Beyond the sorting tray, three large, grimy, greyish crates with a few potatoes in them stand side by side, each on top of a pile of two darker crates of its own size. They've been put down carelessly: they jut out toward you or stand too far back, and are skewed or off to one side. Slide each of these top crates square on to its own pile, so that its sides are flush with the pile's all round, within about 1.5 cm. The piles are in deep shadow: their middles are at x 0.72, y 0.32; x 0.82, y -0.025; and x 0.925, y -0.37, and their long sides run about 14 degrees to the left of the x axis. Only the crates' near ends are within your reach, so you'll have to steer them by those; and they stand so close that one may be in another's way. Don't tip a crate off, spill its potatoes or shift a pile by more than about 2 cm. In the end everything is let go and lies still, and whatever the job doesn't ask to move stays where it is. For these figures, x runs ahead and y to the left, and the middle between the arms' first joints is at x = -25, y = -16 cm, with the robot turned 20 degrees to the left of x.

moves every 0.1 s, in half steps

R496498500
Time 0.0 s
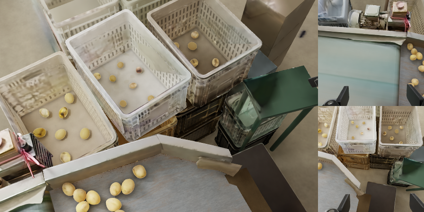C560 R593652357473588540581499558087 L413651231471587540583502555087

R483496506497504502500
R462492512493508504500
R435488521487514506500
R406484530482520509500
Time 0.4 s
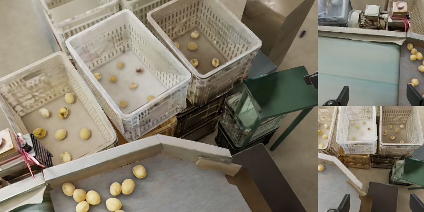C560 R589651359473589538583501556087 L413651231471587540583502555087

R376484539476526510500
R346488548471532513500
R318494556466536514500
R291506561462542514500
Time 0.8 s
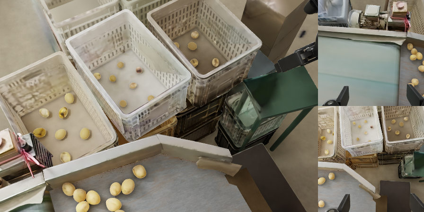C560 R572650364473591531589511544087 L413651231471587540583502555087

R266522567459548514500
R244542569455552511500
R297540553465542508500
R285560551464544506500
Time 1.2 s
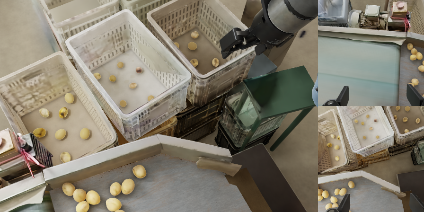C560 R544653372474594520595521523087 L413651231471587540583502555087

R271584548461548505500
R316572537469540503500
R291598538464546503500
R272626535462552500500
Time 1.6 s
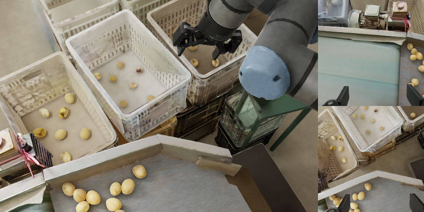C560 R520662377475596511597525502087 L413651231471587540583502555087

R315606528469542500500
R294638524466548498500
R282668517462552495500
R326640511469542496500
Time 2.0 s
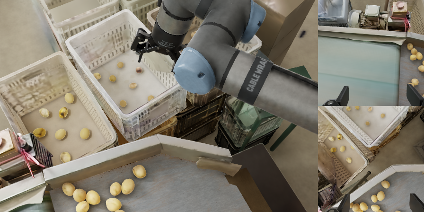C560 R495678380477597502595523478087 L413651231471587540583502555087

R313672505465548493500
R308702497463552490500
R347666496471542492500
R340696489469546488500
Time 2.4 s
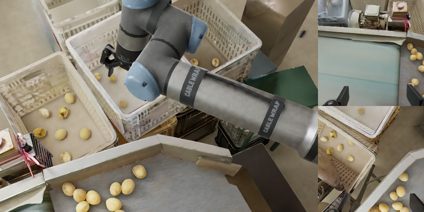C560 R473699381480598492589515457087 L413651231471587540583502555087

R344718479467550485500
R377676480474540488500
R376700471473544486500
R384714464472544485500
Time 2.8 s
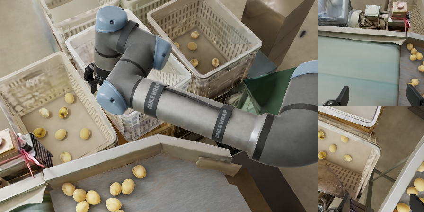C560 R457722378483597484580504440087 L413651231471587540583502555087

R385734456470548481500
R413688462477538486500
R423688459478538483500
R436682457481536484500
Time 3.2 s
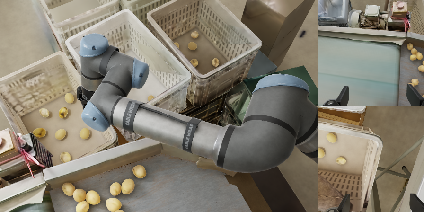C560 R445747374486596476568492427087 L413651231471587540583502555087

R442680456481534484500
R452668457483532484500
R462642462484526486500
R474606469489520490500
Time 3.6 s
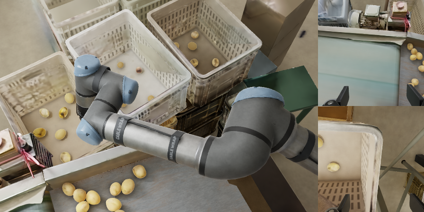C560 R439767369489595471557482420087 L413651231471587540583502555087

R483568480493512493500
R492540486495506496500
R495522491
R497512495
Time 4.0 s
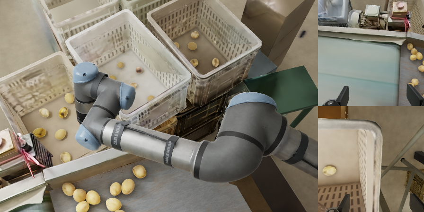C560 R438773367490595469554479418087 L413651231471587540583502555087

R498506497
R499504498
hold
hold
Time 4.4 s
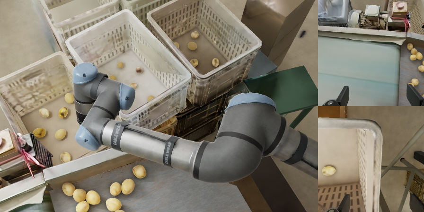C560 R438774367490594469554479418087 L413651231471587540583502555087

hold
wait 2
R502512499505500504461
R502522496511502507461
R504534495515502509461
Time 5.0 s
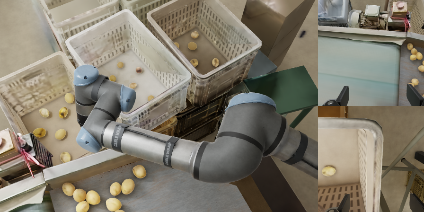C560 R438776366489595470554481418081 L413651231471587540583502555087

R504534495519502512490
R504530495515502509473
R506532494516502511488
R506534494516500511500
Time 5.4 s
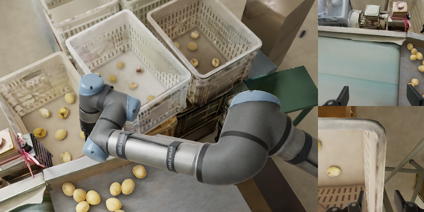C560 R438780366484596477554489416048 L413651231471587540583502555087

R506536494517500513500
R506540494520500513500
R504532495516502511500
R502534496511502507500
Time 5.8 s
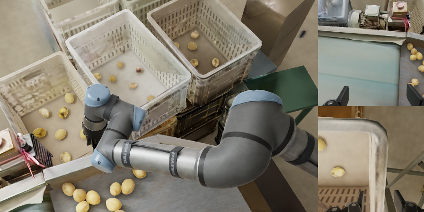C560 R439785365480597484554497416048 L413651231471587540583502555087

R502534499508502505500
R502538499
R502542499
R503542501
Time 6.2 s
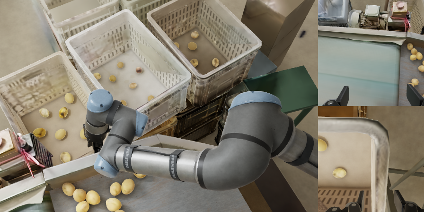C560 R439789365478597486554500416048 L413651231471587540583502555087

R503544501
R503544501
R501546502
R498546501
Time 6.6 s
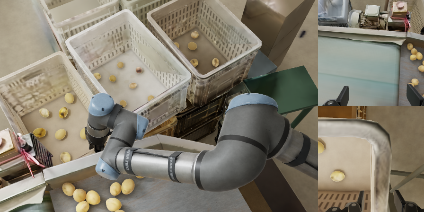C560 R439795365478597486554500416048 L413651231471587540583502555087

R498536501
R500524500500500500495
R500512500500500500495
R501502502500500500460
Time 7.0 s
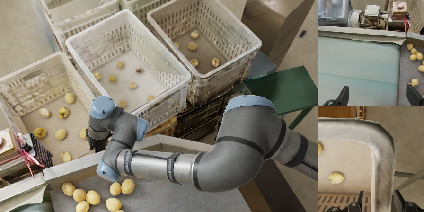C560 R439798365478597486554500416047 L413651231471587540583502555087

R501498502500500500460
R499494503500500500460
R499492503500500500460
R499490503500500500468
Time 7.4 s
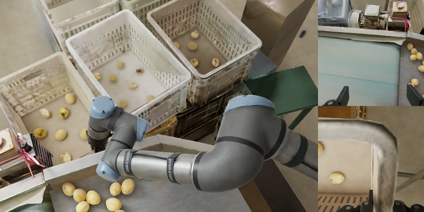C560 R439798365478597486554500416021 L413651231471587540583502555087

R500490500500500500478
R500486500500500500478
R498482501500500500478
R490478506501506502490
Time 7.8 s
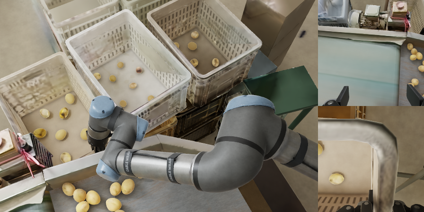C560 R439798365479597486554500416021 L413651231471587540583502555087

R480476510501514502490
R470478516501514502490
R460480520501514502490
R459486521501510502490
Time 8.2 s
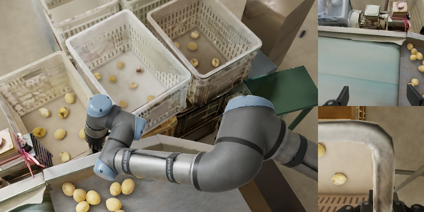C560 R437796366478597487549500413021 L413651231471587540583502555087

R460494520500508500490
R470494516
R472494515
R473494514501504502490
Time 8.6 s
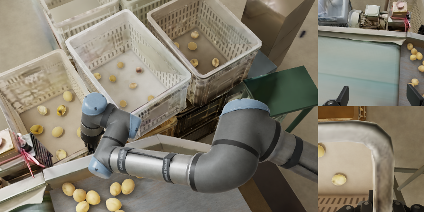C560 R433796367478597487547499412021 L413651231471587540583502555087

R476494515
R476494515
R476494515501504502490
R476494515
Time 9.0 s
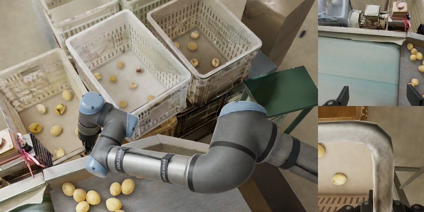C560 R430796368477597488546500411021 L413651231471587540583502555087

R478494514
R480494513501504502490
R482494513
R484494512
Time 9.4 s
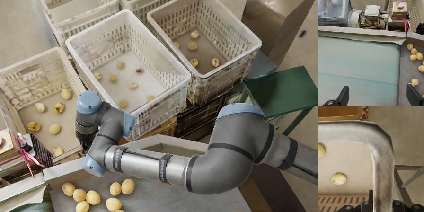C560 R428796369477597488545500411021 L413651231471587540583502555087

R486494511
R486494511500504500490
R487494510
R489494509
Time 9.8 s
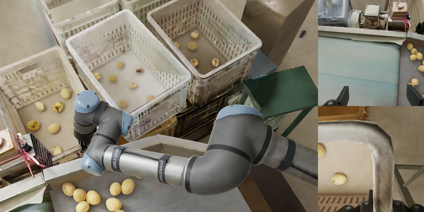C560 R426796370477597488544499410021 L413651231471587540583502555087

R489494509
R491494508
R492494510
R492494510
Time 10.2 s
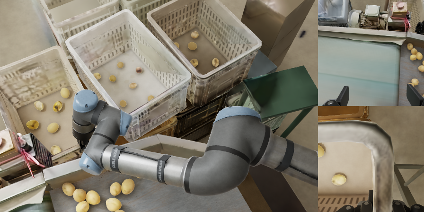C560 R425796370477597488544499410021 L413651231471587540583502555087

R492494510
R492494510
R491494508
R491494508501502502490
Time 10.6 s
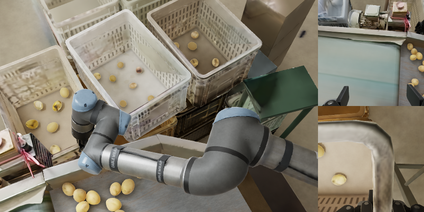C560 R425796371477597488544499410021 L413651231471587540583502555087

R491494508
R491494508
R493494507
R494494506
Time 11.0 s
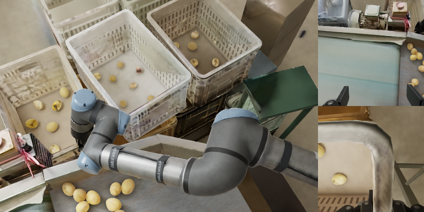C560 R424796371477597488543499410021 L413651231471587540583502555087

R495494508
R497494507
R497494507
R499494506
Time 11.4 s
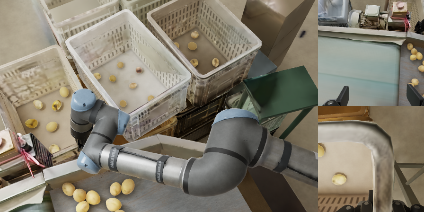C560 R423796371477597488543499410021 L413651231471587540583502555087

R499494506
R499494506
R499494506501502502527
R498494504501502502527
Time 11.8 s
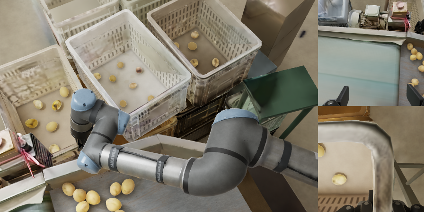C560 R423796372477597489543500410021 L413651231471587540583502555087

R498496504501502502527
R498496501500500500527
R500496500500500500521
R502504496499500498506
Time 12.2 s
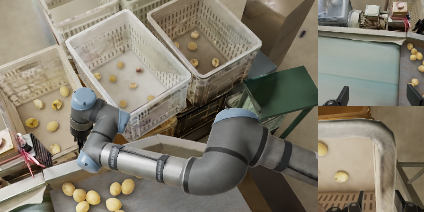C560 R423794373476596489542500409048 L413651231471587540583502555087

R502504496
R502504496
R501504497
R501502497
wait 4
R500500500
R500464500502494499500
R500430500503488501500
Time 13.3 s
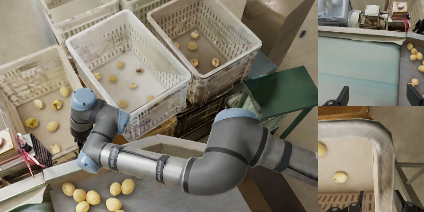C560 R423794372477597489543500410048 L413651231471587540583502555087

R500394500503488501500
R500368500501492502500
R500394500
R500424500
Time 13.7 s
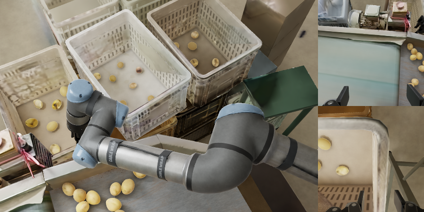C560 R423781372477597488546501411048 L413651231471587540583502555087

R501454502
R501474502
R501486502
R501492502
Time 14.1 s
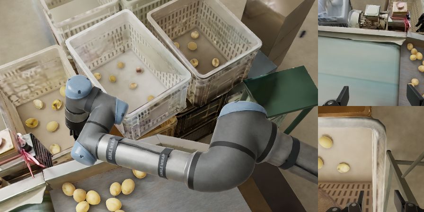C560 R423777372477597488547501411048 L413651231471587540583502555087

hold
hold
hold
hold
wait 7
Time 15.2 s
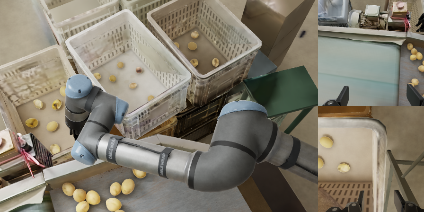C560 R423777372476596488546501411048 L413651231471587540583502555087

hold
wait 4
R513500518503498498500
R558502563506496494500
R621504623511494488500
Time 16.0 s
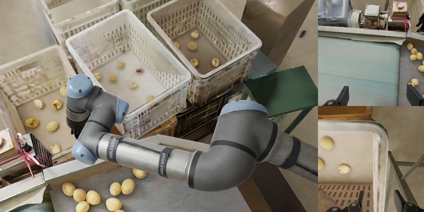C560 R426778374478597489547501412048 L413651231471587540583502555087

R698502683516490481500
R674498660514492484500
R727498680515490479500
R675496631511492484500
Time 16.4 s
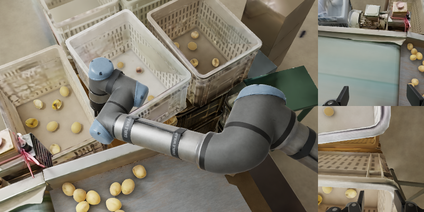C560 R448779394485599494550503414048 L413651231471587540583502555087

R722496645512490478500
R752494645511488477500
R707494614509490480500
R710494603507490481500
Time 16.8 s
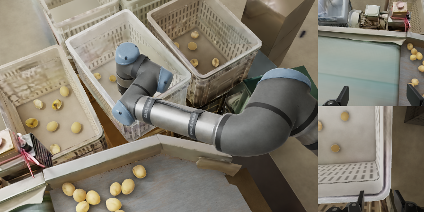C560 R474779411494600498554502416048 L413651231471587540583502555087

R668494574505492485500
R620494550503494489500
R577494533500496493500
R541494517
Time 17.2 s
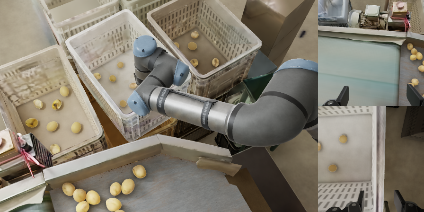C560 R490778418500600500557500418048 L413651231471587540583502555087

R521496508
R510496505
R507496503
R504496502
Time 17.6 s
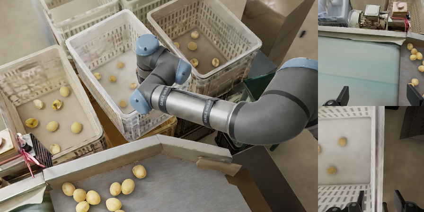C560 R492778419500600499557499418048 L413651231471587540583502555087

hold
hold
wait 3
R497512499
R498524501503502501500
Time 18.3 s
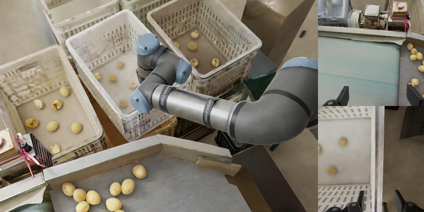C560 R492778419500600499557499418048 L413651231471587540583502555087

R498536501
R498548501
R500554500
R500548500
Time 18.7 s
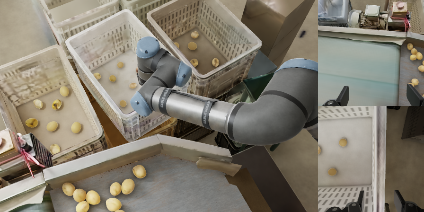C560 R492782419500600501556501417048 L413651231471587540583502555087

R500548500
R500548500
R500550500
R500552500
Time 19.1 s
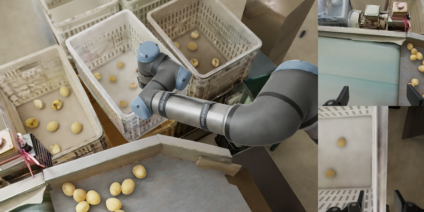C560 R492787419500600501556500417048 L413651231471587540583502555087

R498546501
R500546500
R500548500
R500550500
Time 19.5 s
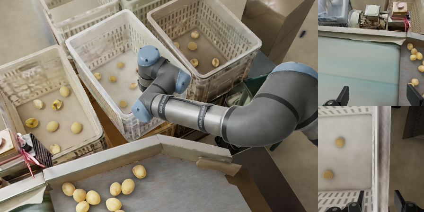C560 R492792419500600501556500417048 L413651231471587540583502555087

R498552501
R498540501
R498528501
R500516500
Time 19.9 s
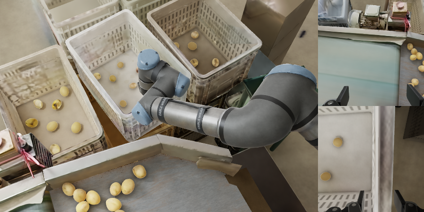C560 R492797419500600501556500417048 L413651231471587540583502555087

R500508500500502500460
R500502500500502500460
R499498498500502500460
R499496498
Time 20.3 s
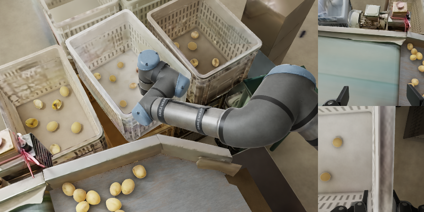C560 R492798420500600501556501417029 L413651231471587540583502555087

R500494500500500500464
R500492500500500500479
R500488500500500500480
R500484500500500500480
R491482494500496500480
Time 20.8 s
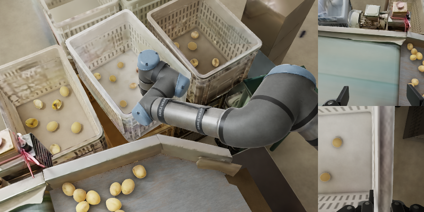C560 R492797419500600500556500417020 L413651231471587540583502555087

R484482489500494500490
R475484483
R467486478501498502490
R463488478
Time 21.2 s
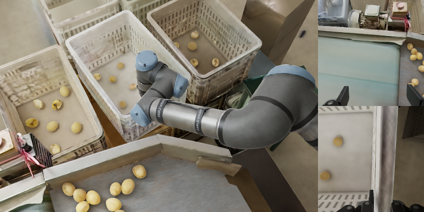C560 R491797418501600500557500418020 L413651231471587540583502555087

R462488477501504502490
R460488478501506502490
R462490477501506502490
R471494483
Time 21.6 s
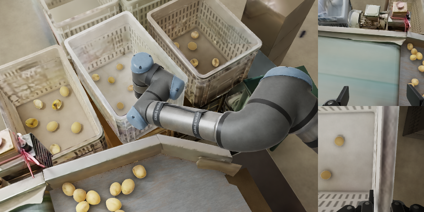C560 R487796415500600501555500417020 L413651231471587540583502555087

R473496484500506500490
R475496483
R477496486
R477496486500504500490
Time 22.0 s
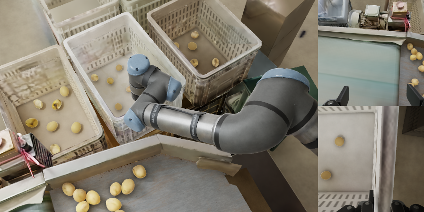C560 R484796413500600500554500416020 L413651231471587540583502555087

R477496486
R479496485501504502490
R480496487
R481496488
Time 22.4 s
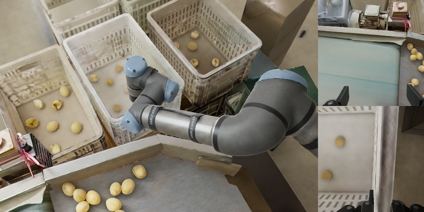C560 R482796411500600501552500415020 L413651231471587540583502555087

R482496490501502502490
R484498489
R485496491500502500490
R485496491
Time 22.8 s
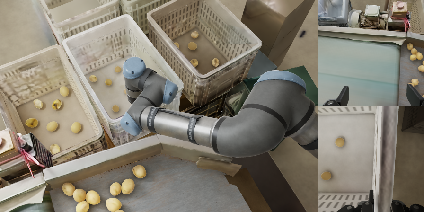C560 R480796410500600501551500414020 L413651231471587540583502555087

R486496492
R487496494
R490496495
R490496495500502500490
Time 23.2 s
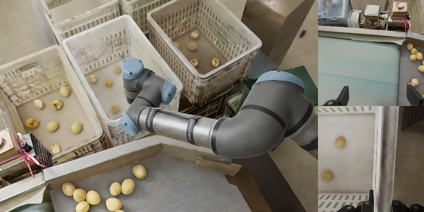C560 R479796409500600500551500414020 L413651231471587540583502555087

R490496495
R490496495
R490496495
R490496495
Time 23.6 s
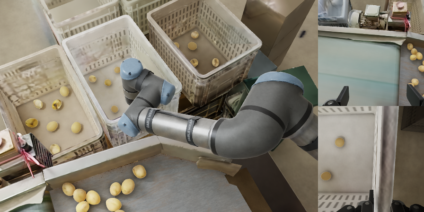C560 R479796409500600500550500414020 L413651231471587540583502555087

R490496495501502502490
R490496495
R490496495
R490496495
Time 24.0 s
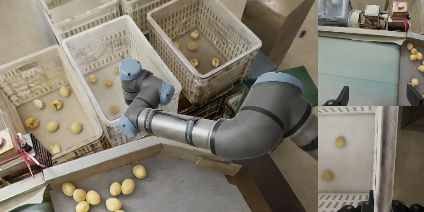C560 R478796408500600501550500413020 L413651231471587540583502555087

R491496496
R492496495
R493496497
R494496499
R494496499
R494496499
R494496499
R496496500
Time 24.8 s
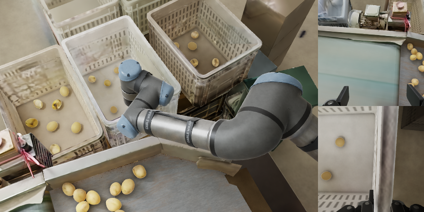C560 R477796408500600501549501413020 L413651231471587540583502555087

R496496500
R498496501
hold
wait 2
R500498500500502500528
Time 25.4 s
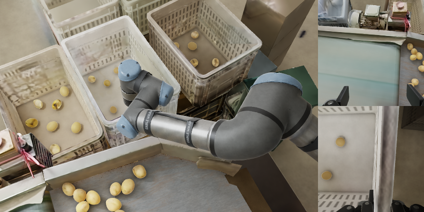C560 R477795408500600501550501413020 L413651231471587540583502555087

R500498500500502500528
R500498500500502500528
R500500500500502500528
R503502501499500498523
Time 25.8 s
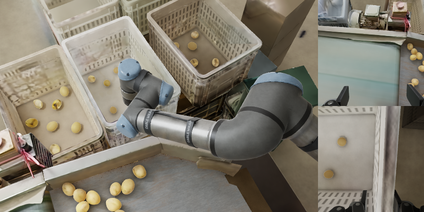C560 R476794408499600501549502413044 L413651231471587540583502555087

R504508500499500498508
R506508499
R506508499
R504508500
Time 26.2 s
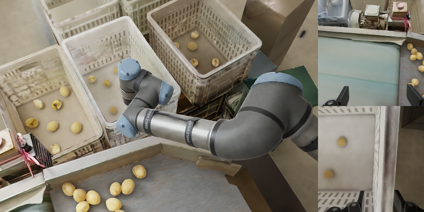C560 R476794408499600501549501413048 L413651231471587540583502555087

R504508500
R503506498
hold
hold
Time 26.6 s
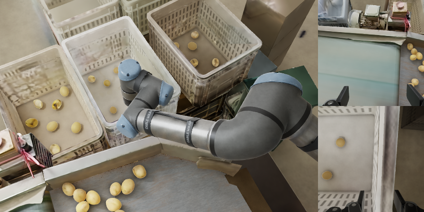C560 R477795408500600501549501413048 L413651231471587540583502555087

R500498500
R498496501
R498460501498504501500
R498424501498510501500
R498390501498510501500
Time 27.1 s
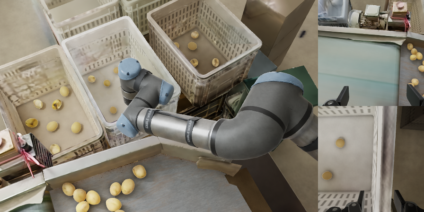C560 R477792408500600500548500412048 L413651231471587540583502555087

R498366501498508501500
R498390501
R500422500
R498452501
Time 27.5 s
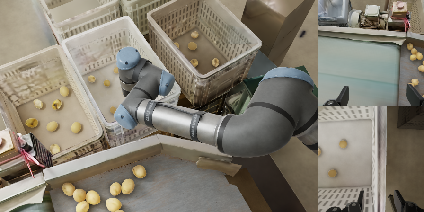C560 R477780408500600500546500411048 L413651231471587540583502555087

R498472501
R497482502
R497486502
R497490502
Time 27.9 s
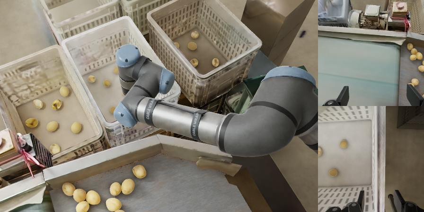C560 R477778408500600500545500411048 L413651231471587540583502555087

R498494501
hold
hold
hold
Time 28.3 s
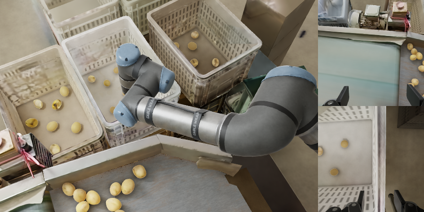C560 R477777408500600500545500411048 L413651231471587540583502555087

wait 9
R511500514
R546500556
R605498616500496500500
R675496683500494500500
R657496662
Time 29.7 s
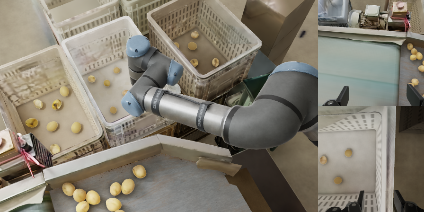C560 R487777420500600500546500411048 L413651231471587540583502555087

R715496699500494500500
R668496650
R732496685500494500500
R683496640
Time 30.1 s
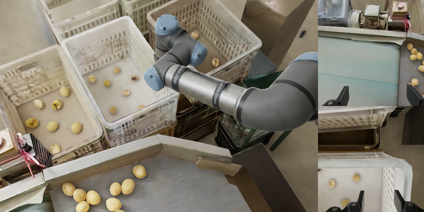C560 R511777441500600500548500412048 L413651231471587540583502555087

R756494673500492500500
R702496632
R770494655500492500500
R710496615
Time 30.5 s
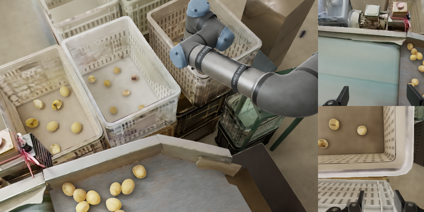C560 R538776459500600499551500414048 L413651231471587540583502555087

R772494628500494500500
R709496594
R757494600502494499500
R695496572
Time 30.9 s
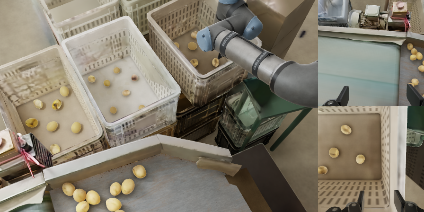C560 R567776472500600500553500415048 L413651231471587540583502555087

R724496573
R723496564500496500500
R694496551
R643496536
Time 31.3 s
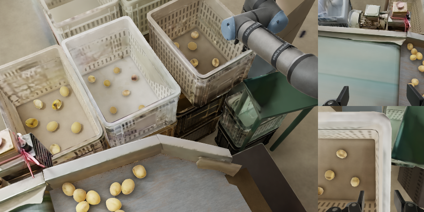C560 R592775480500600500554500416048 L413651231471587540583502555087

R588498521
R545498512
R522500505
R509500504
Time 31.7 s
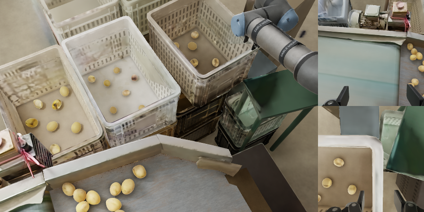C560 R600775482500600500555500416048 L413651231471587540583502555087

R504500502
hold
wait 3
R498512501
R498524501
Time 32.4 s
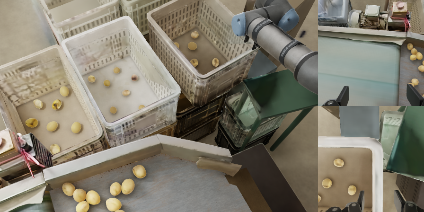C560 R601775482500600500555500416048 L413651231471587540583502555087

R499534503
R499542503
R500546504
R500538504
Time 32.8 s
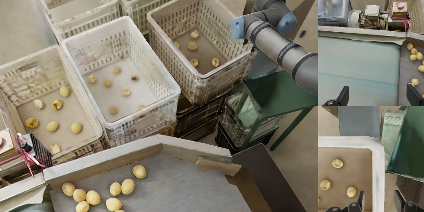C560 R601780482500600499555500416048 L413651231471587540583502555087

R499540503
R499540503
R501544502
R501546502
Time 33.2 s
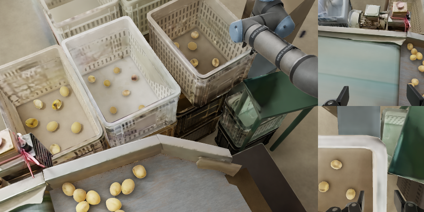C560 R601785482500600499555500416048 L413651231471587540583502555087

R500540500
R500542500
R500542500
R500544500
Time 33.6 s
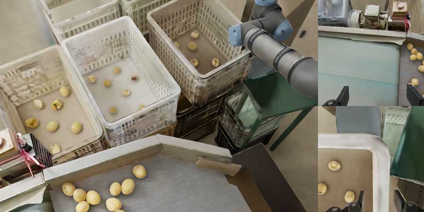C560 R601790482500600499555500416048 L413651231471587540583502555087

R500546500
R498536501
R498524501
R498512501
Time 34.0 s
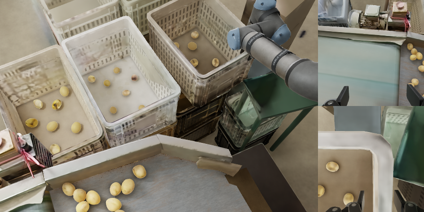C560 R601795482500600499555500416048 L413651231471587540583502555087

R500504500502500499460
R500498500502500499460
R500494500502500499460
R500492500
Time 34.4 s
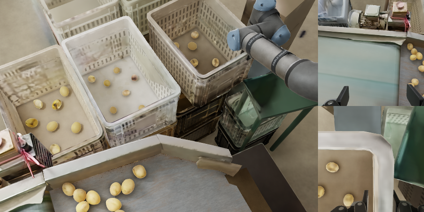C560 R601795482500600500554500416028 L413651231471587540583502555087

R500488500500500500464
R498486501501500502479
R498482501501500502480
R498478501501500502480
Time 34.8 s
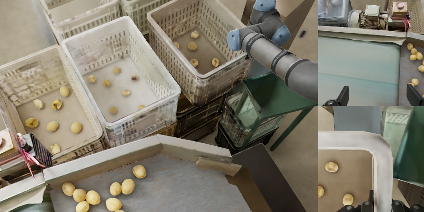C560 R601795482500600500554500416020 L413651231471587540583502555087

R492478495500490500480
R487478487502482499490
R481482481502480499490
R474484476502482499490
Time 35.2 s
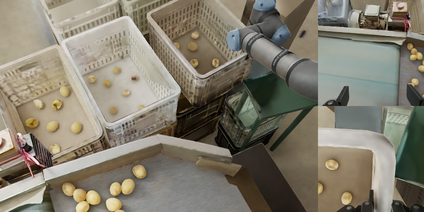C560 R600794480500600499559499419020 L413651231471587540583502555087

R470486478503488501490
R466486479503494501490
R464488480
R464488480
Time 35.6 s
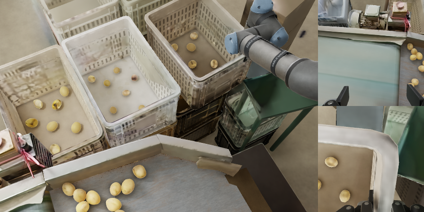C560 R597794477500600500561499421021 L413651231471587540583502555087

R462488481501502502490
R462488484
R459488488
R458488489501502502490
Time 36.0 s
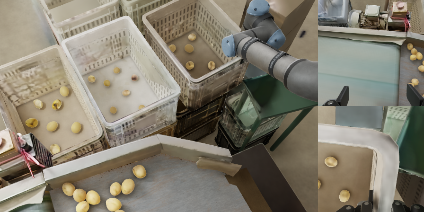C560 R593794475500600499561499421021 L413651231471587540583502555087

R465486493
R466486495
R467486497503502501490
R471486499
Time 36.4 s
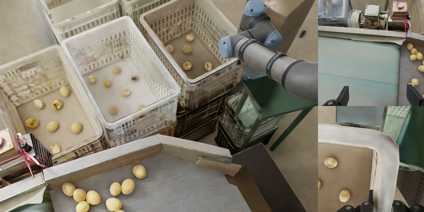C560 R589794474500600499560499420021 L413651231471587540583502555087

R469488500
R472488501
R472488501503502501490
R475488501
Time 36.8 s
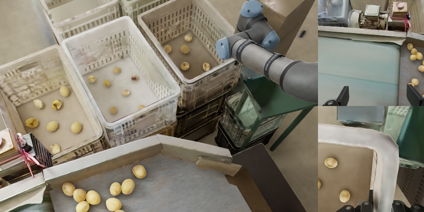C560 R587794473500600499560499420021 L413651231471587540583502555087

R476488503
R477488505
R477488505
R479488504
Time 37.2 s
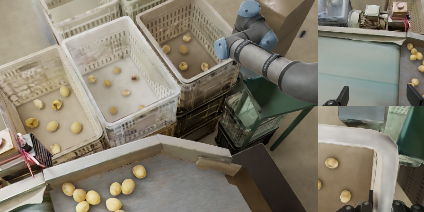C560 R584793473500600500559500419021 L413651231471587540583502555087

R480490503
R483492503
R486492504
R486492504500502500490
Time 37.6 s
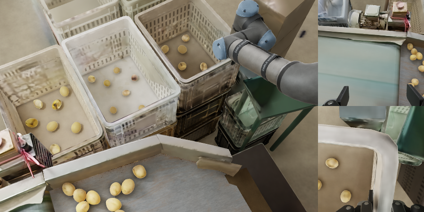C560 R583793473500600500559500419021 L413651231471587540583502555087

R486492504
R486494504
R486494504
R488494503
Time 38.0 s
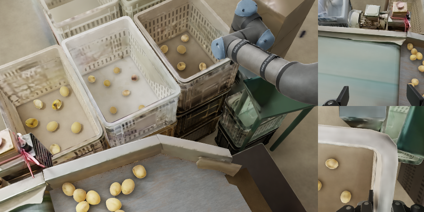C560 R582793473500600499558499419021 L413651231471587540583502555087

R488494503
R488494503
R488492503
R486492504
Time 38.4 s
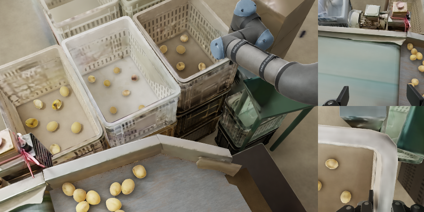C560 R581793473500600499558499419021 L413651231471587540583502555087

R486492504
R486494504
R488494503
R490494504
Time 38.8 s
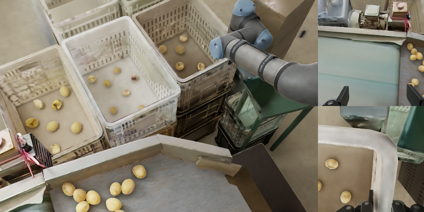C560 R580793474500600499558499419021 L413651231471587540583502555087

R492494503
R495492503
R495492503
R495492503
R497494502
R497494502
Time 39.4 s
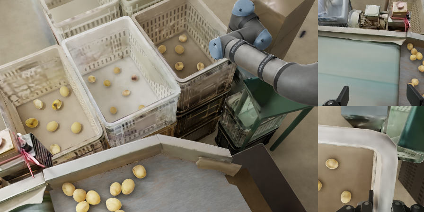C560 R579793474500600499558499419021 L413651231471587540583502555087

R499494503
R499494503
R499496503
R501496502
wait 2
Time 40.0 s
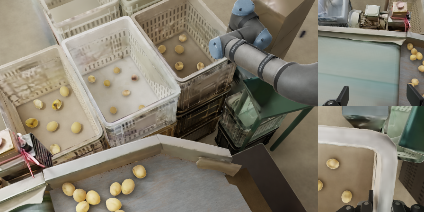C560 R579792474500600500558500419021 L413651231471587540583502555087

hold
hold
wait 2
R503502493500510500490
R505502490501520502490
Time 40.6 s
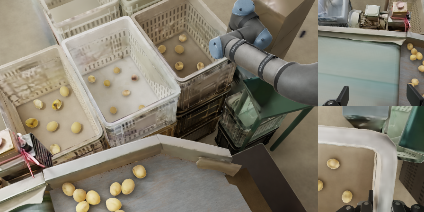C560 R579792474500600500558500418021 L413651231471587540583502555087

R508500486501528502490
R507500484501532502490
R506498487501526502490
R506500487500520500490
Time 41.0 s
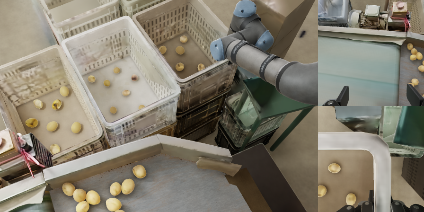C560 R580792472499600501548501412020 L413651231471587540583502555087

R507500489500512500490
R506500491500508500490
R503500498
R501500502
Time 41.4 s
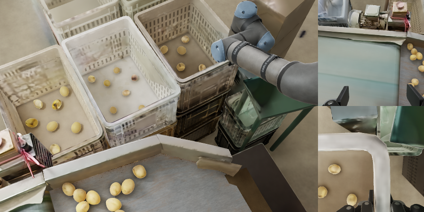C560 R580792471499600500545501410021 L413651231471587540583502555087

R499500506
R500500507
R498500508
R498502508
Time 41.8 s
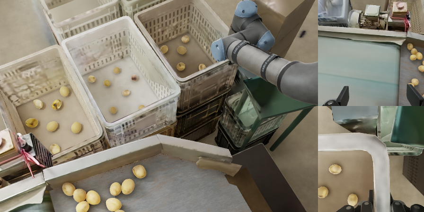C560 R580791472499600501544501410021 L413651231471587540583502555087

R497504507
R497506507
R497506507
R495506508
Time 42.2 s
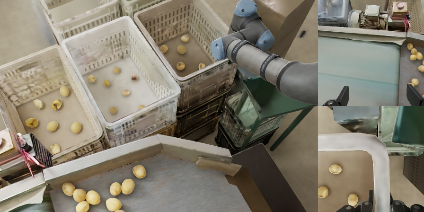C560 R580791473499600501544501410021 L413651231471587540583502555087

R495506508
R495506508
R497506507500502500490
R497506507
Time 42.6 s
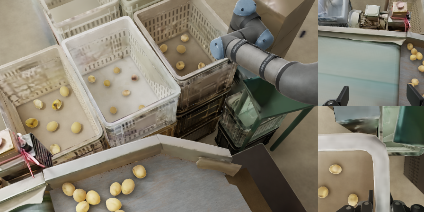C560 R579791474499600501544501410021 L413651231471587540583502555087

R498506504
R499506503
R498506501
R500506500
R500506500
R500504500
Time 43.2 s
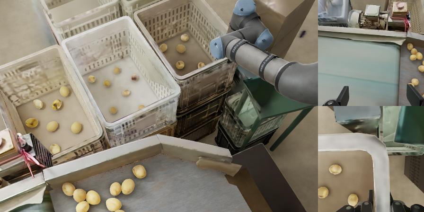C560 R579792474499600501543501410021 L413651231471587540583502555087

hold
hold
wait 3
R500500500500500500527
R500500500500500500527
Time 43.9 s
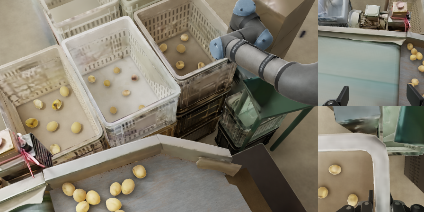C560 R579792474499600501543501410021 L413651231471587540583502555087

R500500500500500500527
R500500500500500500527
R501500497500500500523
R501502497499500498508
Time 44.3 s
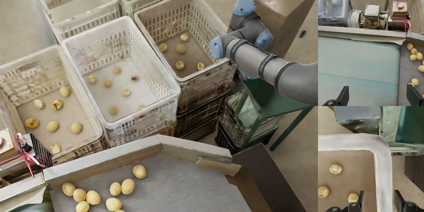C560 R579792474499600501543501410048 L413651231471587540583502555087

hold
hold
hold
hold
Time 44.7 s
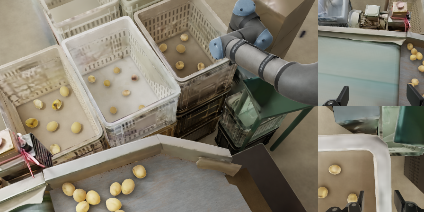C560 R579792474500600501543501410048 L413651231471587540583502555087

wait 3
R500500500
R500498500
R500464500500496500500
R500430500497490499500
R500396500497490499500
R499370503499492498500
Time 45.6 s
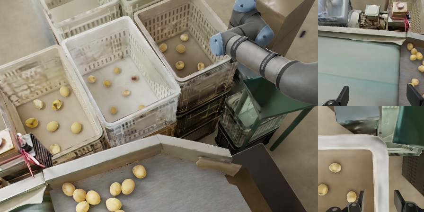C560 R579786474500600500546500411048 L413651231471587540583502555087

R499358503
R499354503
R498350501
R500350500
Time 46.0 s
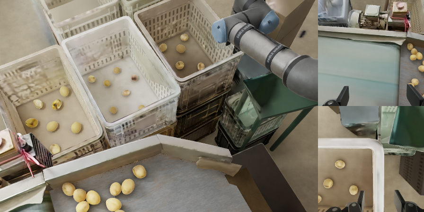C560 R579769474501600499547499412048 L413651231471587540583502555087

R500384500
R500418500
R500450500
R500472500
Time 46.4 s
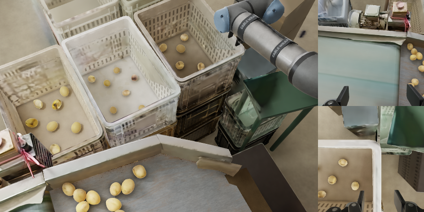C560 R579759474501600499547499412048 L413651231471587540583502555087

R500484500
R500490500
R499496503
R500500500
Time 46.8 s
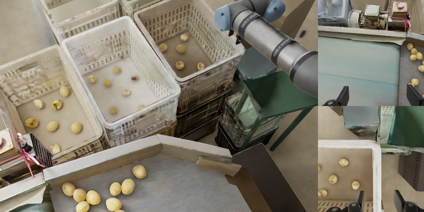C560 R579757474501600500547499412048 L413651231471587540583502555087

hold
R500504500
R500504500
R500504500
R500504500
R500504500
R500504500
R500504500
R500504500
hold
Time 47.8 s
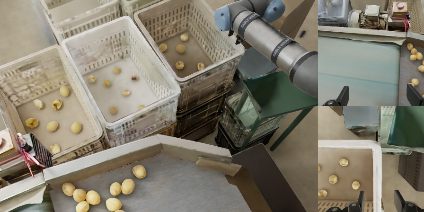C560 R579757474501600500547499412048 L413651231471587540583502555087

hold
hold
hold
hold
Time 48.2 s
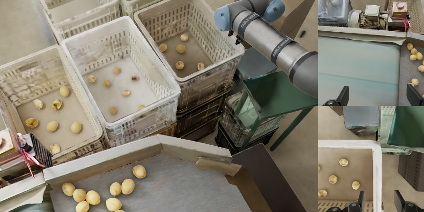C560 R579757474501600500547499412048 L413651231471587540583502555087

hold
hold
hold
hold
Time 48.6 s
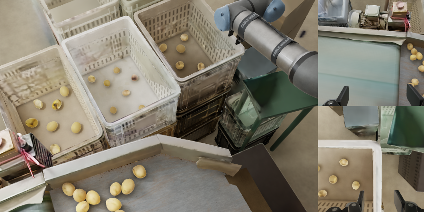C560 R579757474501600500547499412048 L413651231471587540583502555087

hold
hold
hold
hold
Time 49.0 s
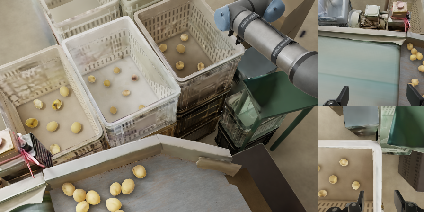C560 R579757474501600500547499412048 L413651231471587540583502555087

done
